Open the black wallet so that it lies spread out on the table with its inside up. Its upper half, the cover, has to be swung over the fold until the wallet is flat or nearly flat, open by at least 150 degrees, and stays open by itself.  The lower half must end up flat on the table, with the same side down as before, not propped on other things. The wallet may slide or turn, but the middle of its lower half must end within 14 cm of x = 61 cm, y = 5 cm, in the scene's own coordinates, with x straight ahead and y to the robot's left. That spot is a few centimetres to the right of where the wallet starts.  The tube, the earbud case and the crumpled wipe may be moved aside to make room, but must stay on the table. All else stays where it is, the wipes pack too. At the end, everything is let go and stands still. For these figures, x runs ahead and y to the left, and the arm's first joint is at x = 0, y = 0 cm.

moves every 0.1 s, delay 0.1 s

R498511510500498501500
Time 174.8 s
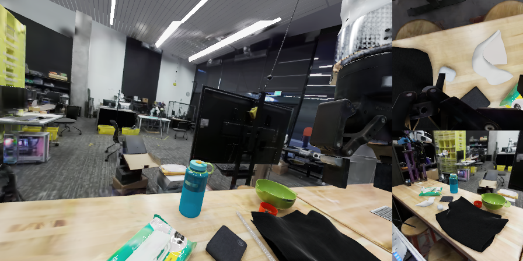C506 R558516292504599488401502484089e636444211

R496523519500495502500
R494533528500493503500
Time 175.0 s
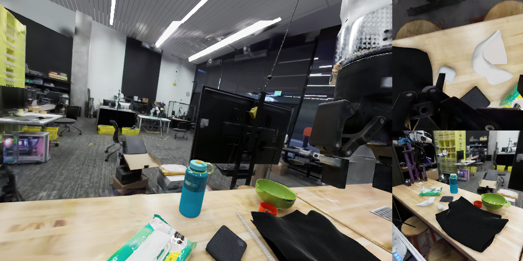C506 R557517293503599488401501483089e636443212

R496529525499494502500
R497530528499493502500
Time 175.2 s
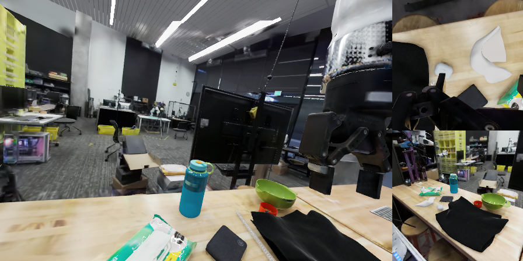C506 R556523296502599488402500480089e635443215

R496531531499492503500
R495534534500491503500
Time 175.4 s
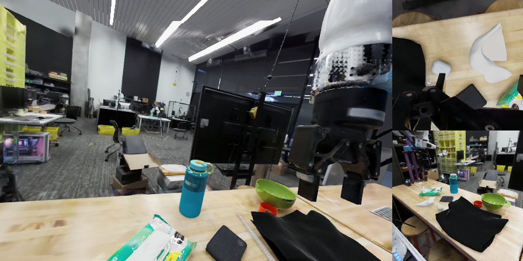C506 R555527299501599487403498477089e633442218

R497527527500493502500
R497528528500493502500
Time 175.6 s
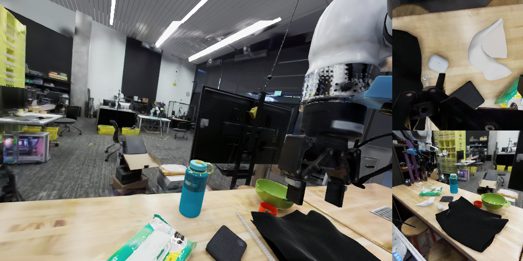C506 R555532304500599487404496474089e631442222

R496529530500492503500
R496533534500490503500
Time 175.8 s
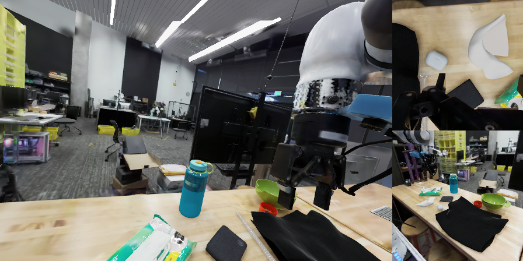C506 R554535307499599487405495471089e630441225

R498527528500492502500
R497529529500492502500
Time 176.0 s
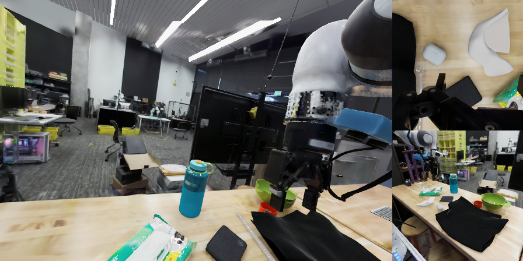C506 R553540311498599487406493467089e628441229

R495530531500491503500
R494533535500490504500
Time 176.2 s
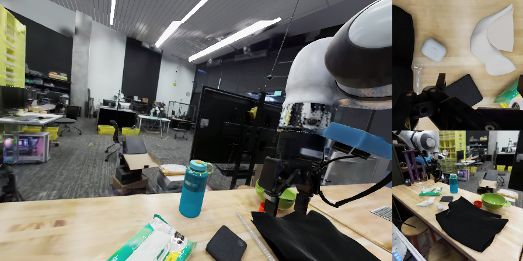C506 R553544313497599486407492465089e626441232

R495526529500492503500
R494527531500491503500
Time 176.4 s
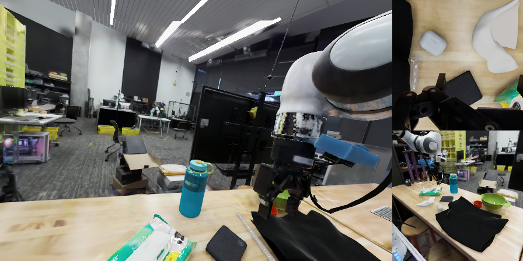C506 R552550317496599486409490460089e624442237

R492528533500490503500
R491532537500489504500
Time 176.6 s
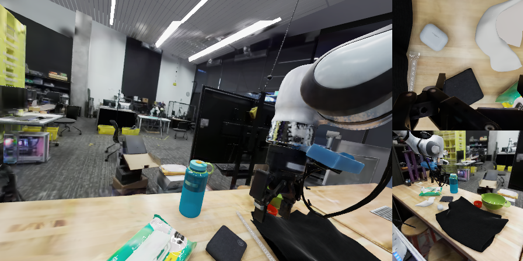C506 R552554321495599486411489456089e622442241

R493525531499491503500
R493528532499490504500
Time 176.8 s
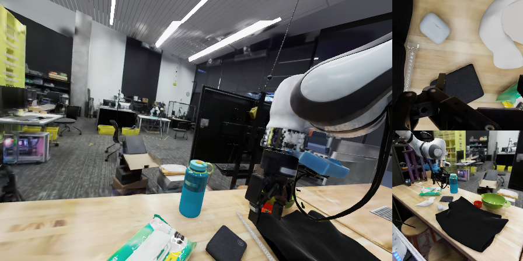C506 R551558325494599486413488452089e620443246

R491529534499489505500
R490533537499488506500
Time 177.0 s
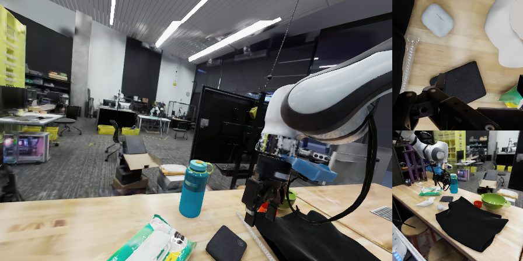C506 R551561327493599486415487449089e619444249

R491526530499491505500
R490528531499490506500
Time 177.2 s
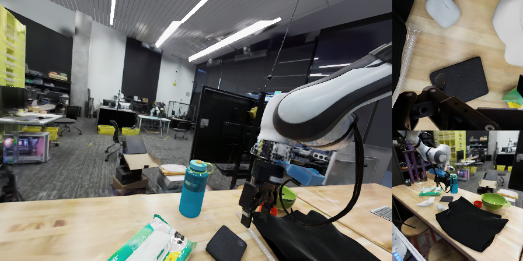C506 R550567332492599485419485443089e616446255

R489529531499488507500
R488529532499488507500
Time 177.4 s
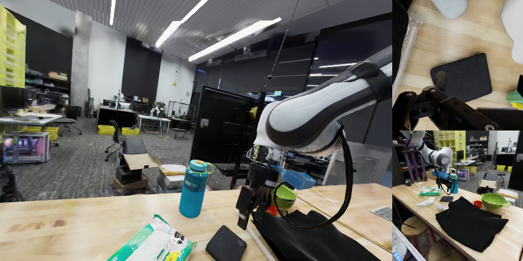C506 R549571335491598484423483439089e615448259

R490526529499489506500
R490523527499490506500
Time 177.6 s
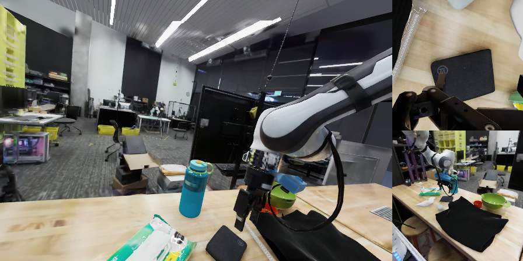C506 R549575339489598483427481435089e613450264

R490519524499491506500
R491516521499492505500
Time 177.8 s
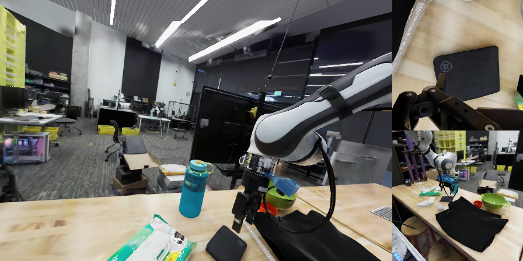C506 R548579341488598482430479431089e612452267

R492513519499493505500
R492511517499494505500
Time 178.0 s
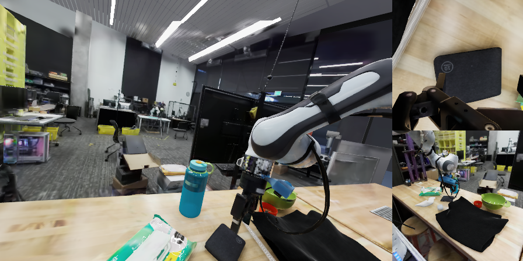C506 R548581343488597481433478429089e611454270

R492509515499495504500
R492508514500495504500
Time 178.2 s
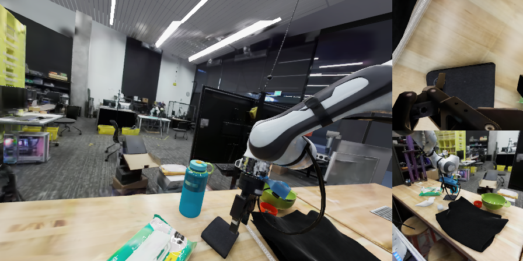C506 R548582345487597481435477427089e611455272

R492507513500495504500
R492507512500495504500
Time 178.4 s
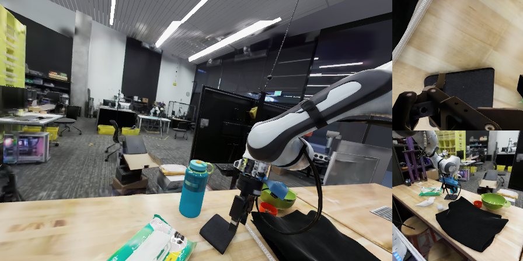C506 R547584346487597480437476426089e610456273

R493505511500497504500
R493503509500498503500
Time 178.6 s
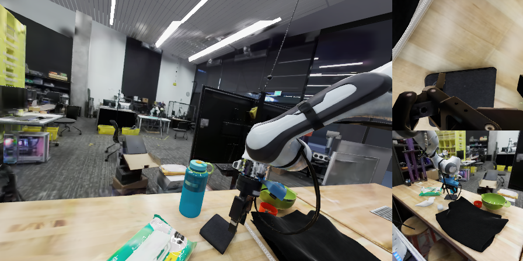C506 R547585346486597480439476425089e610457274

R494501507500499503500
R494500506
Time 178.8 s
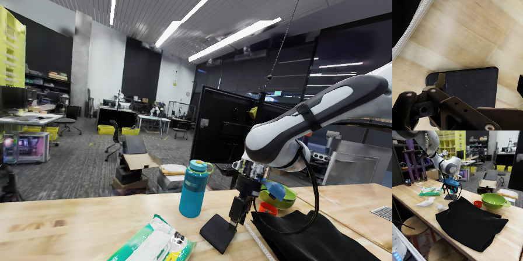C506 R547585347486597480439476425089e610457274

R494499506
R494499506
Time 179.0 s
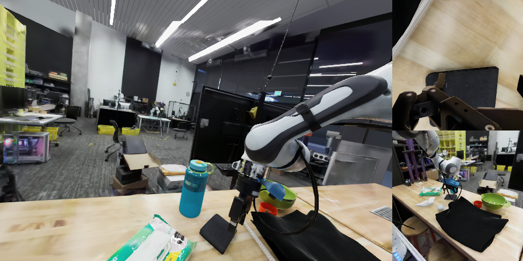C506 R547585347486597480439475424089e610457275

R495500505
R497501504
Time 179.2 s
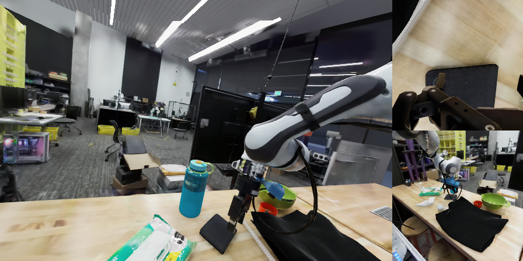C506 R546585348485597480440475424089e610458275

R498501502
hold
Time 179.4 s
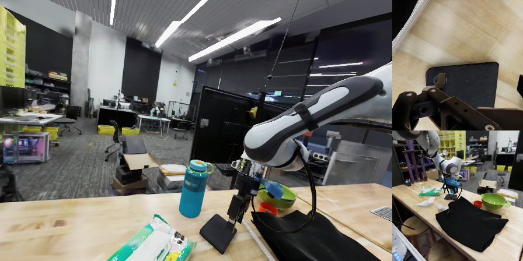C506 R546585348484597480440474424089e610458276

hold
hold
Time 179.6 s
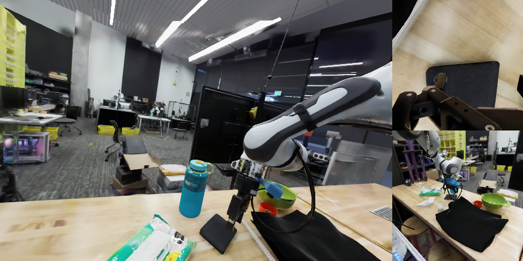C506 R545585348484597480440474424089e610458276

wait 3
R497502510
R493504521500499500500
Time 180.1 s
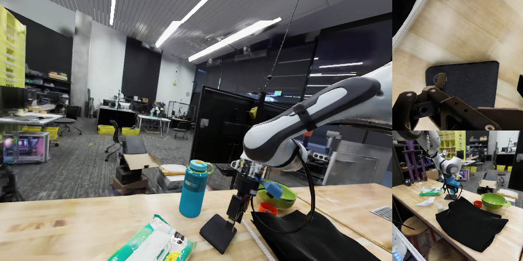C506 R545585349484597480440474424089e610458276

R490510527
R491516528499498499500
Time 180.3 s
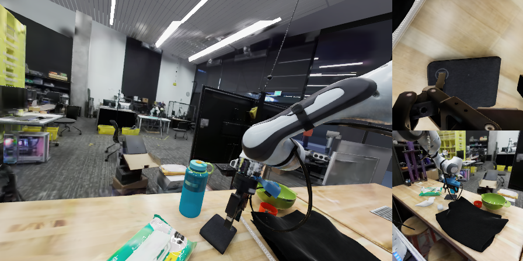C506 R543585352483597481440474424089e609460278

R495516521498498498500
R498517517498497498500
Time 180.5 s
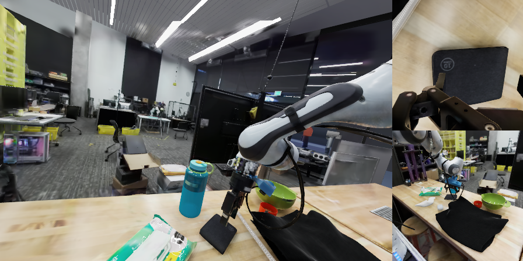C506 R541587356482596481440474424089e608463281

R501515513498497497500
R502514511499497497500
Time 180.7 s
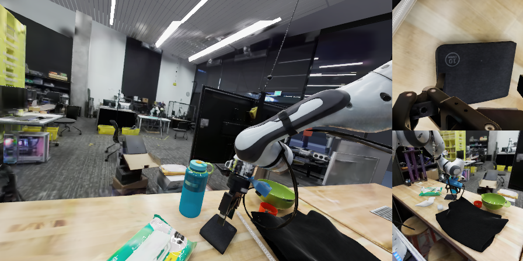C506 R541590358481596480441473424089e607465283

R503509508499498497500
R504509506499498497500
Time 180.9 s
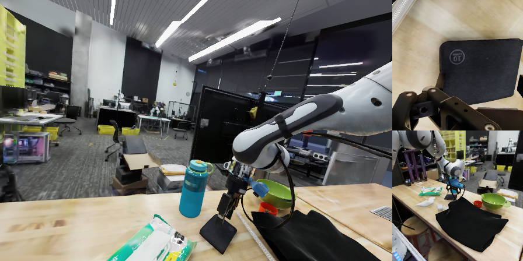C506 R540592359481596480441473424089e607467285

R504508505499498497500
R505509505499498497500
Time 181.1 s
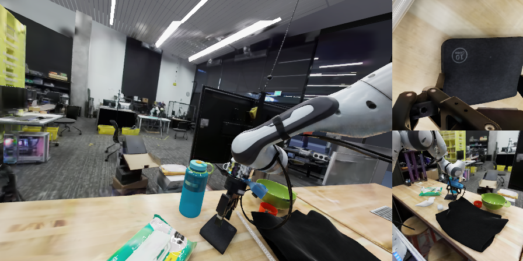C506 R540592359481596480441473424089e606468286

R505509505500498497500
R505509504500498496500
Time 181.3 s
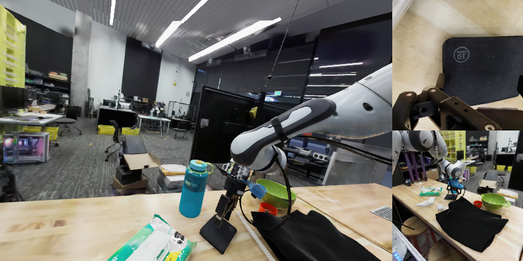C506 R539594360481596480441472424089e606469286

R505509504500498496500
R505507503500498497500
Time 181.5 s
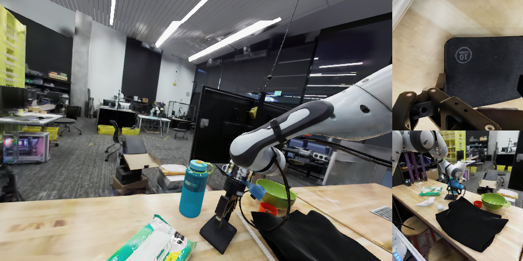C506 R540595360482596479442472424089e606470287

R505505503500498497500
R505503502500498497500
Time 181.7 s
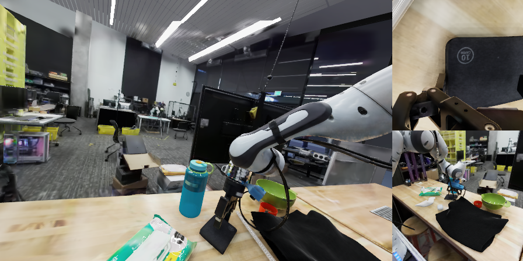C506 R539596360482596479442472424089e606470287

R505502502500498497500
R506501502500498497500
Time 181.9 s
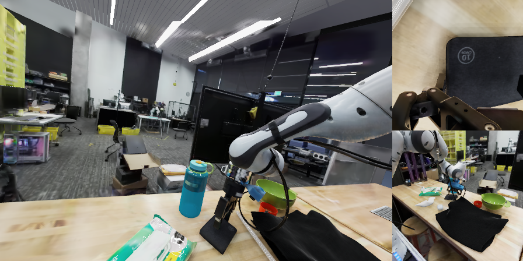C506 R539596361482596479442472424089e606470288

R506501502500498497500
R505501501500499497500
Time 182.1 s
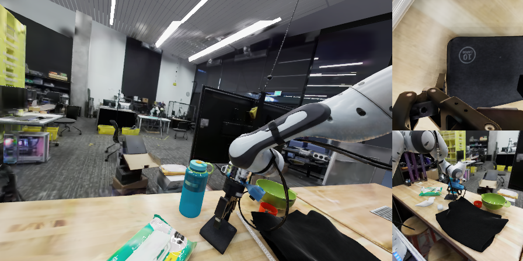C506 R540596361482596479442473423089e606470288

R504501500
R502500499
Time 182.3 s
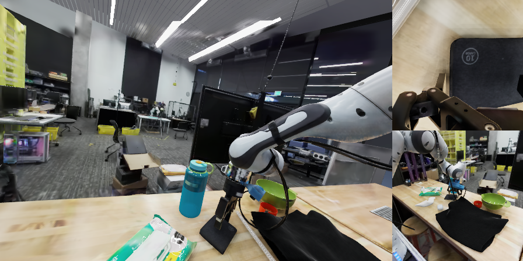C506 R541596361484596479442473423089e605471288

hold
hold
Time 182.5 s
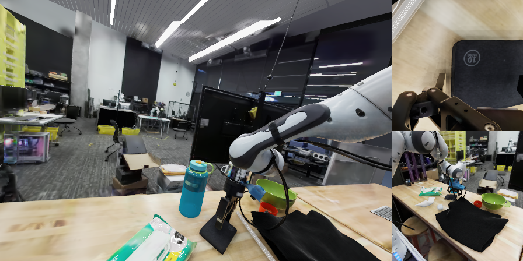C506 R541596361484596479442474423089e605471288

hold
hold
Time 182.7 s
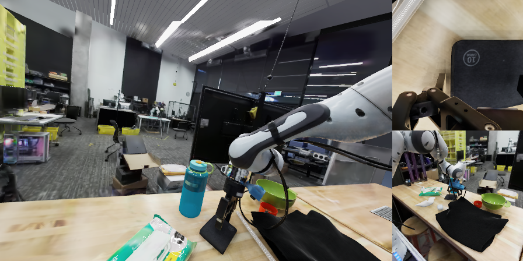C506 R541596361484597479443474422089e605471288

hold
hold
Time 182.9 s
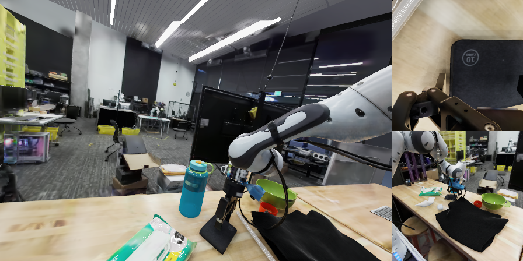C506 R541596361485597479442474422089e605471288

hold
R499502498
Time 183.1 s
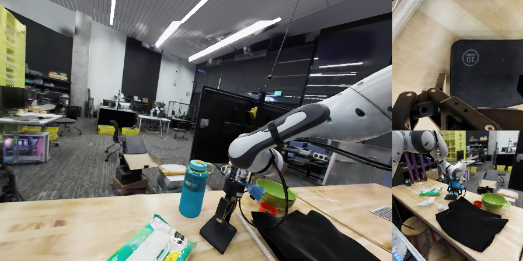C506 R541596361485597479442474423089e605471288

R497504496
R496504495
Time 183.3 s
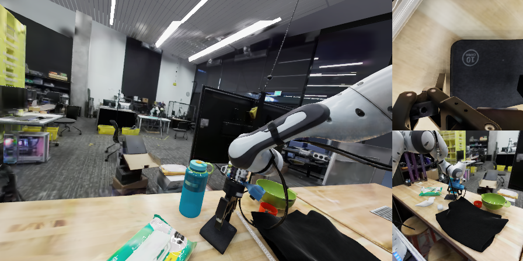C506 R541596361485597479442474423089e605471288

R495503493
R495502493
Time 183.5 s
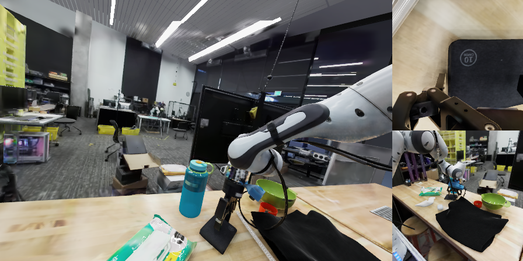C506 R540596360485597479442474423089e604471288

R496500493
R496499493
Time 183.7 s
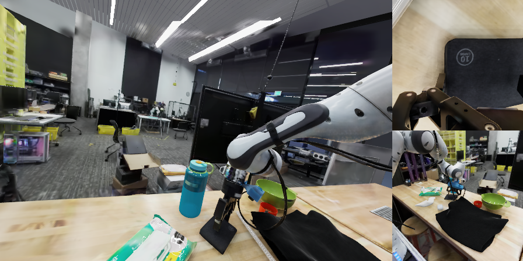C506 R539596359485597479442474423089e604471287

R497497493
R497494492
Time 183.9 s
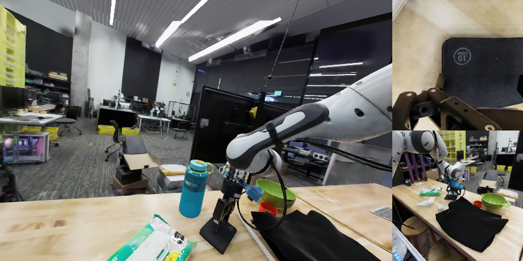C506 R538596359485597478442474423089e604471287

R497491492
R497486491
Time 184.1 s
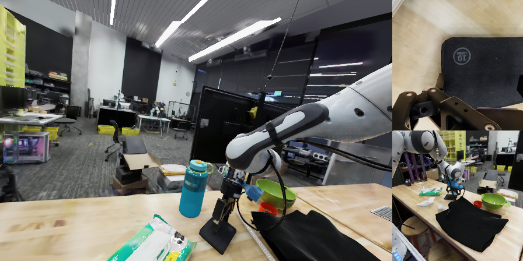C506 R538596359485597478442474423089e604471287

R497482490
R497477488
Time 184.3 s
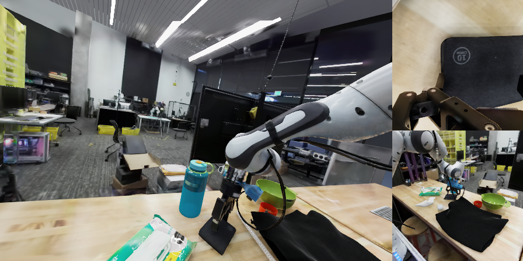C506 R537595359485597479442474423089e604470287

R498473486
R497468483
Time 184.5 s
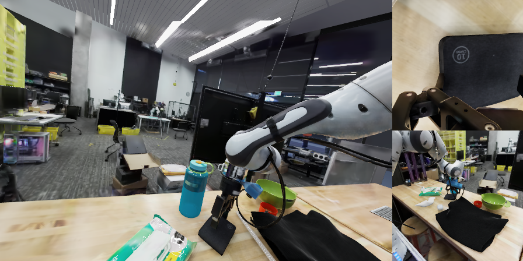C506 R536592358485597479442474423089e604469285

R495464480
R494462477
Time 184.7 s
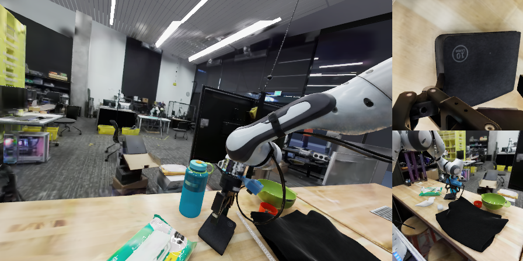C506 R535588358485597479442475423089e604467284

R493462475
R493466474500500501483
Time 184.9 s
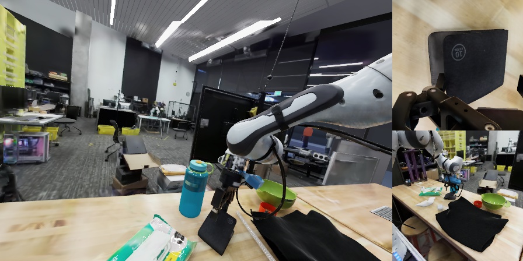C506 R534582356485597479442475423089e605465281

R493469475500501501483
R494476475500501501468
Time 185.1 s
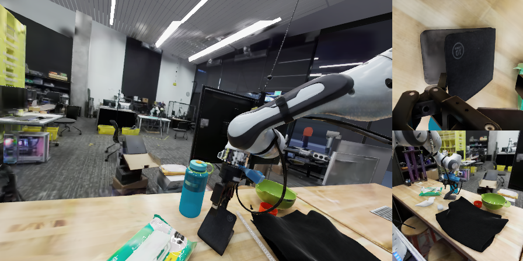C506 R532579354485597480442475423081e605463279

R494482475499500501477
R495488477499500501467
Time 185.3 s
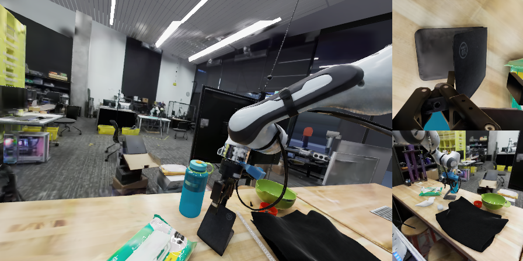C506 R531575352485597480441475423059e605461277

R496492479499500501477
R498496483499500501465
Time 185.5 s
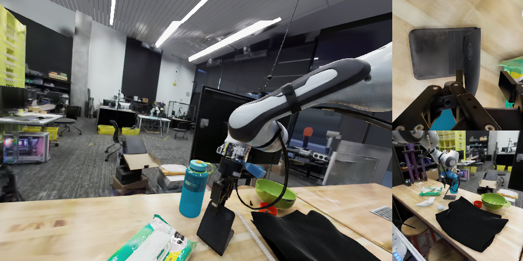C506 R530574350485597480442475423041e605460276

R500497486499500501475
R501498488499501501467
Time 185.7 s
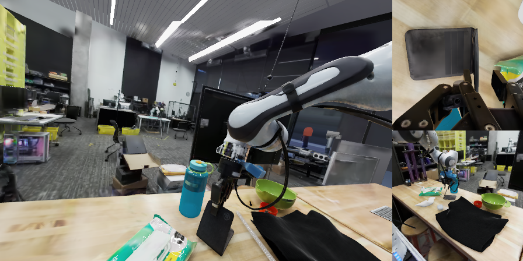C506 R529574349486597480442475423023e605460276

R501498489499501501476
R501497489500500501485
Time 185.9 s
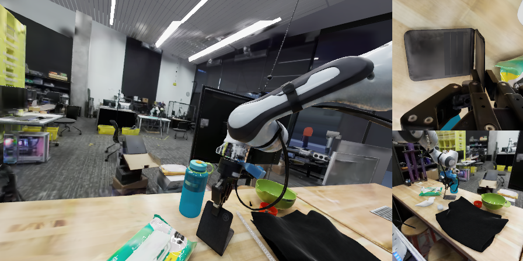C506 R529574349486597479441475423009e605460276

R502497490500500501491
R503498491500501501491
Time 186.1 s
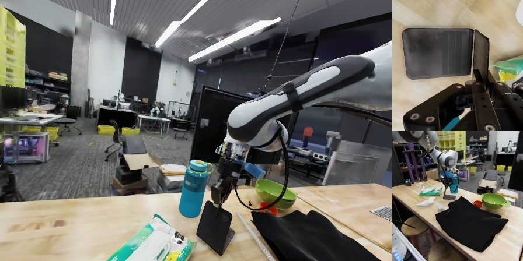C506 R529574348486597479442475423008e605460275

R503498493500501501492
R501498495
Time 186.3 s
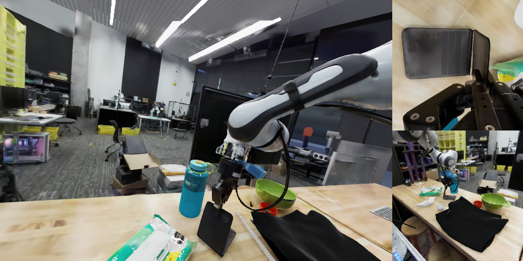C506 R530573347486597479441475423008e606459275

R500498498
R498499500
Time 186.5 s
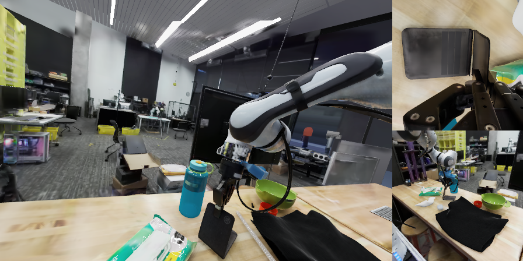C506 R530573346486597479441475423008e606458274

R498499501
R498500502
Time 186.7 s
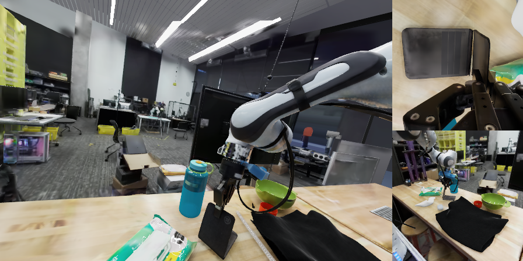C506 R530573346485597479441475423008e606458274

R498500502
R498500501
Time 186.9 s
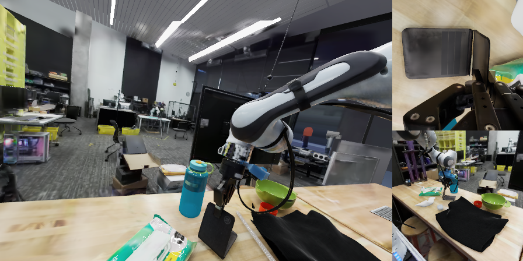C506 R530573346485597480441474423008e606458274

R498500501
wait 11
R503496504502494499492
R506492507503490498492
R512493510505485496492
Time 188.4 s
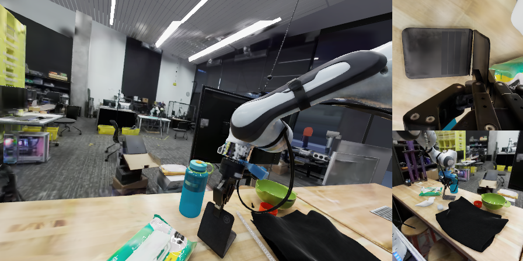C506 R529572347485597480444475421008e606458274

R518494511507482494492
R523496512508479493492
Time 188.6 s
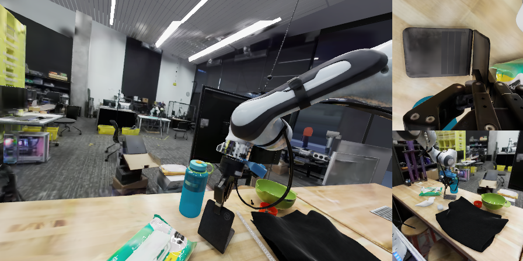C506 R531571349487598483450479416008e606458274

R526497512508478493492
R529497511509477493492
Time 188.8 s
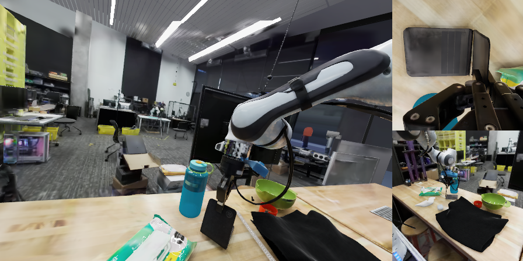C506 R533572350491599486458483411008e607458274

R531496511511476494492
R532496509512476494492
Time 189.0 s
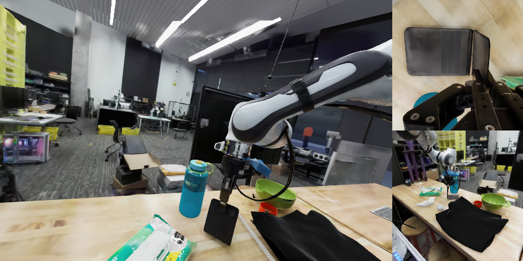C506 R535571352494599488466487407008e607458273

R533497507514476495492
R532498502515476496492
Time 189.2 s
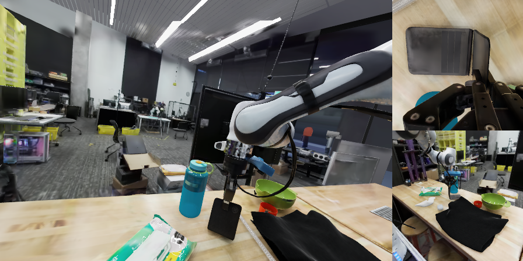C506 R539571355498600495480494402008e608456272

R532498498516477497492
R529498492517477497492
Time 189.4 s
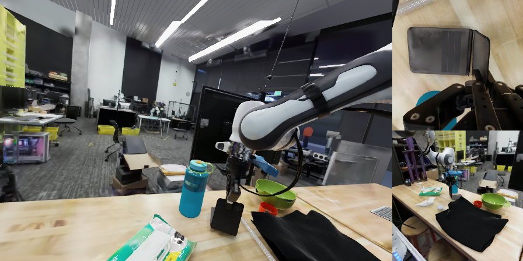C506 R541571356498600502491502400008e609455270

R527498488518478498492
R524499483518480499492
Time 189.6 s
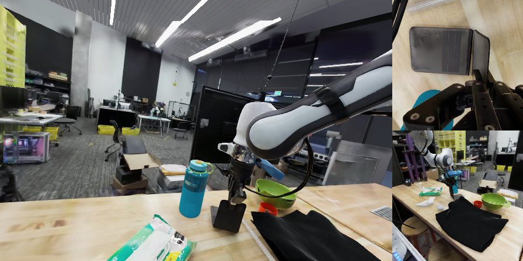C506 R543572356498600508499508400008e610453267

R522500479519481500492
R520502477519487500492
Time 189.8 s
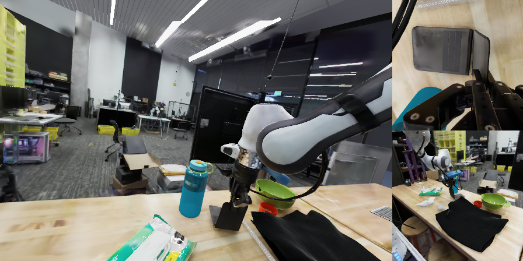C506 R545572354496598519511519402008e612450263

R518502476520492501492
R515505475515497501514
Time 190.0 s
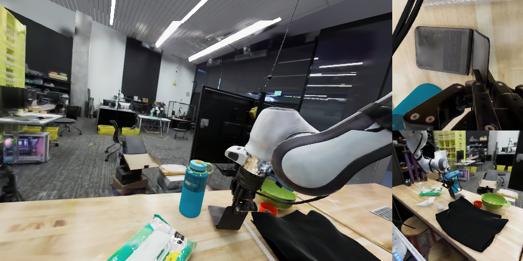C506 R547573353494596528517529406008e614449260

R512507474510499501500
R511509474506500501510
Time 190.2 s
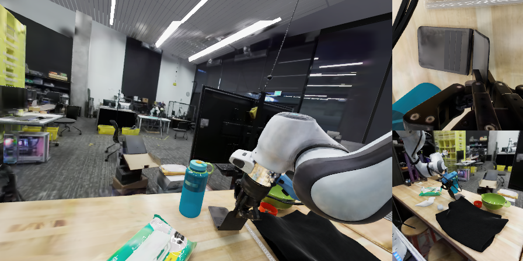C506 R548575350493594534518535408017e615448258

R510509475505501501500
R510513475505501501510
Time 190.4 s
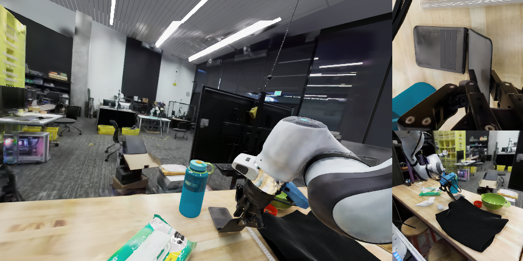C506 R548576347493593536518537409018e615447257

R509516475504501501513
R509519478504501501525
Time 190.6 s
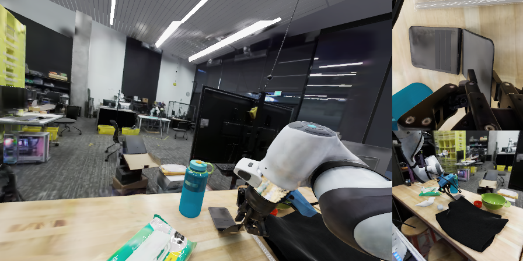C506 R549579344493592538518539410030e615447257

R507521481504501501517
R505523487503501502532
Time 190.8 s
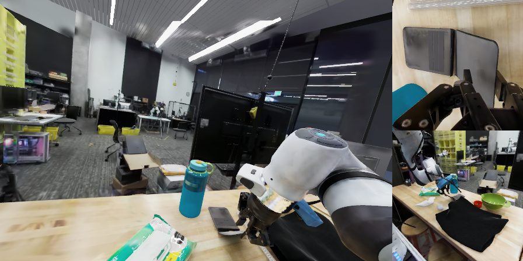C506 R550581342493591541518541411039e615447257

R503526491501501502525
R501527496500501501532
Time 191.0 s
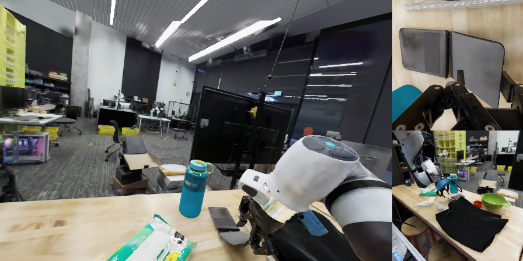C506 R551583341493591542518542411052e615447258

R500526500499501501524
R498522501500500501524
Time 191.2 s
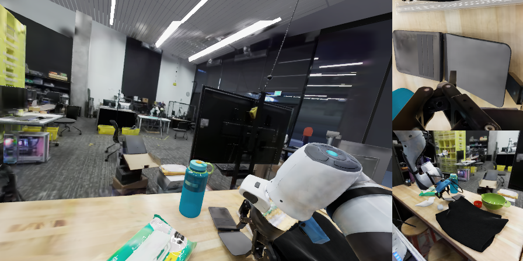C506 R552587340493591541517542411073e613449260

R496519502500500501516
R497515498500500501507
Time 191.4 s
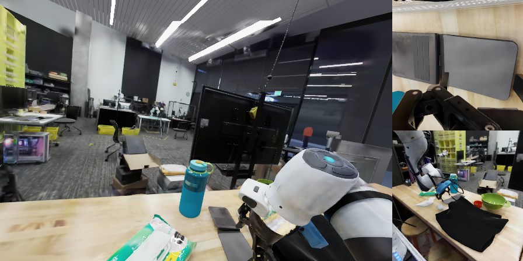C506 R552589340493591541517542411085e613450262

R498511494
R499507490
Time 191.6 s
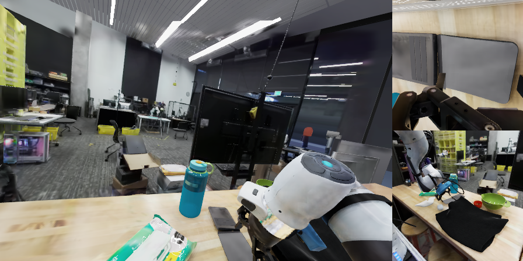C506 R551591340493591541517542411089e612450263

R500504487498500501500
R502496486495500500500
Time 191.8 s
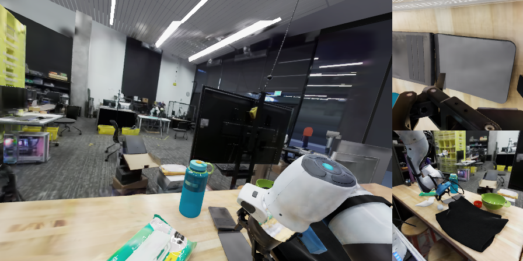C506 R551592339493591541517542411089e611450263

R504490484492500499500
R504478486490499498500
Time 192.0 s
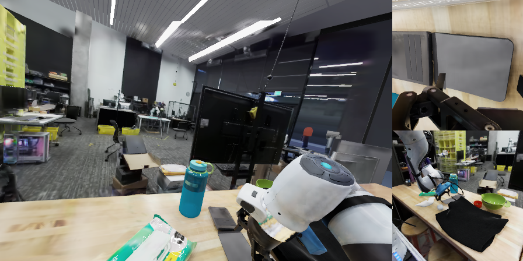C506 R550592338493592538516538409089e612450262

R508475487491498497500
R511464488489498496500
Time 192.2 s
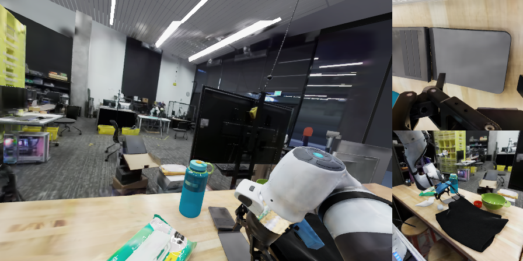C506 R549588338492594533515533407089e613449260

R512453493485498495500
R510443498481498494500
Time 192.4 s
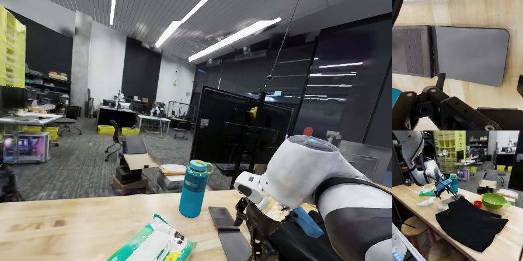C506 R550583337494596526515527405089e615447257

R507454499485497495500
R504470499491497497500
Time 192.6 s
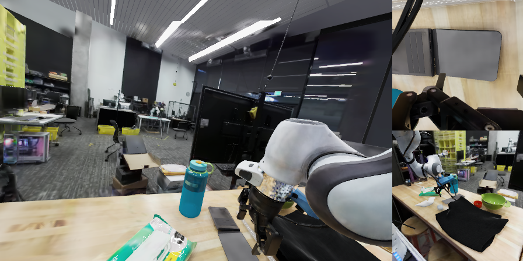C506 R550574338496598517516518403089e617446253

R504490496496498498500
R505502494497498498500
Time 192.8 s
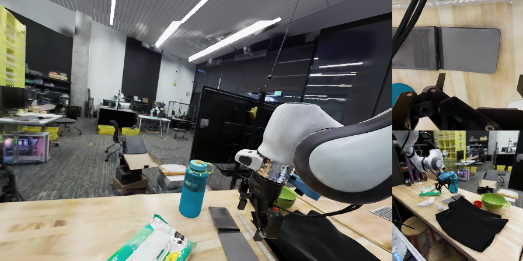C506 R550571338496599516517516403089e617445251

R505504494497499498500
R505503495498499498500
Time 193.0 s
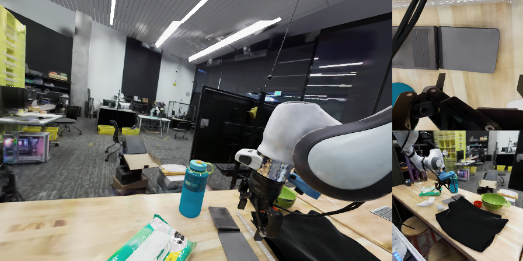C506 R550571338496599515518515403089e617445251

R504502497
R502501498
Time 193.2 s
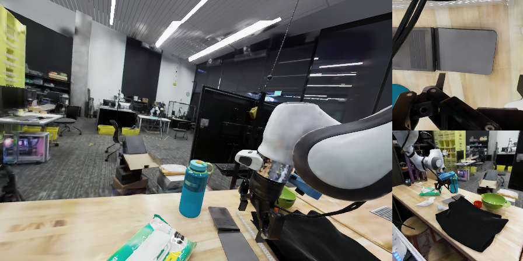C506 R551571337497599514518514403089e617445251

R502501499
hold
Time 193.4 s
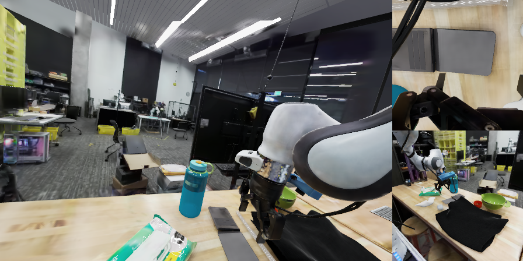C506 R551572337497599514518514403089e617445251

hold
hold
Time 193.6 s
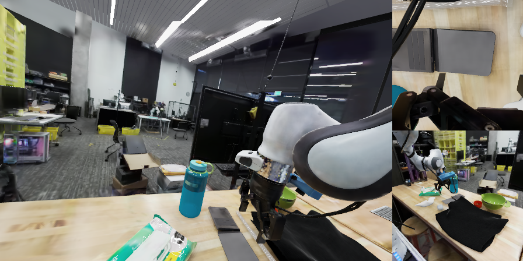C506 R551572337497599514519514403089e617445251

hold
hold
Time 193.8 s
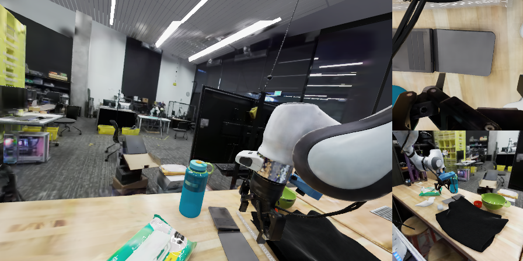C506 R551572337498599514519514403089e617445251

hold
hold
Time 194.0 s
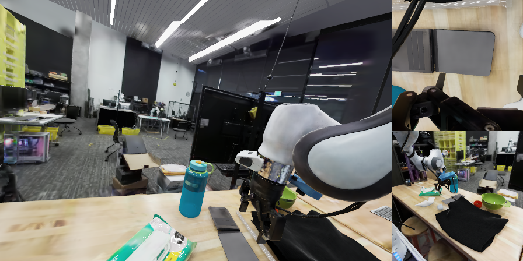C506 R552572337498599513519514403089e617445251

hold
hold
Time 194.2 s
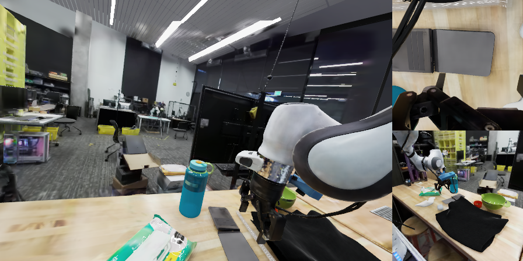C506 R552572337498599513519514403089e617445251

hold
hold
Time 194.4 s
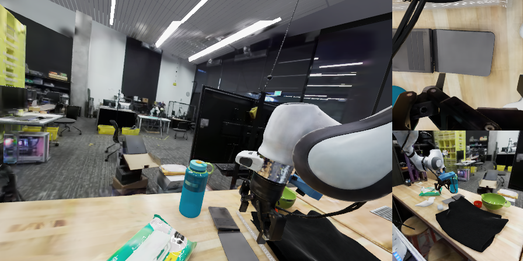C506 R552572337498599513519514403089e617445251

hold
hold
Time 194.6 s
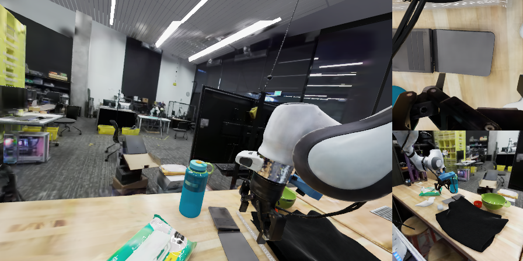C506 R552572337498599513519514403089e617445251

done
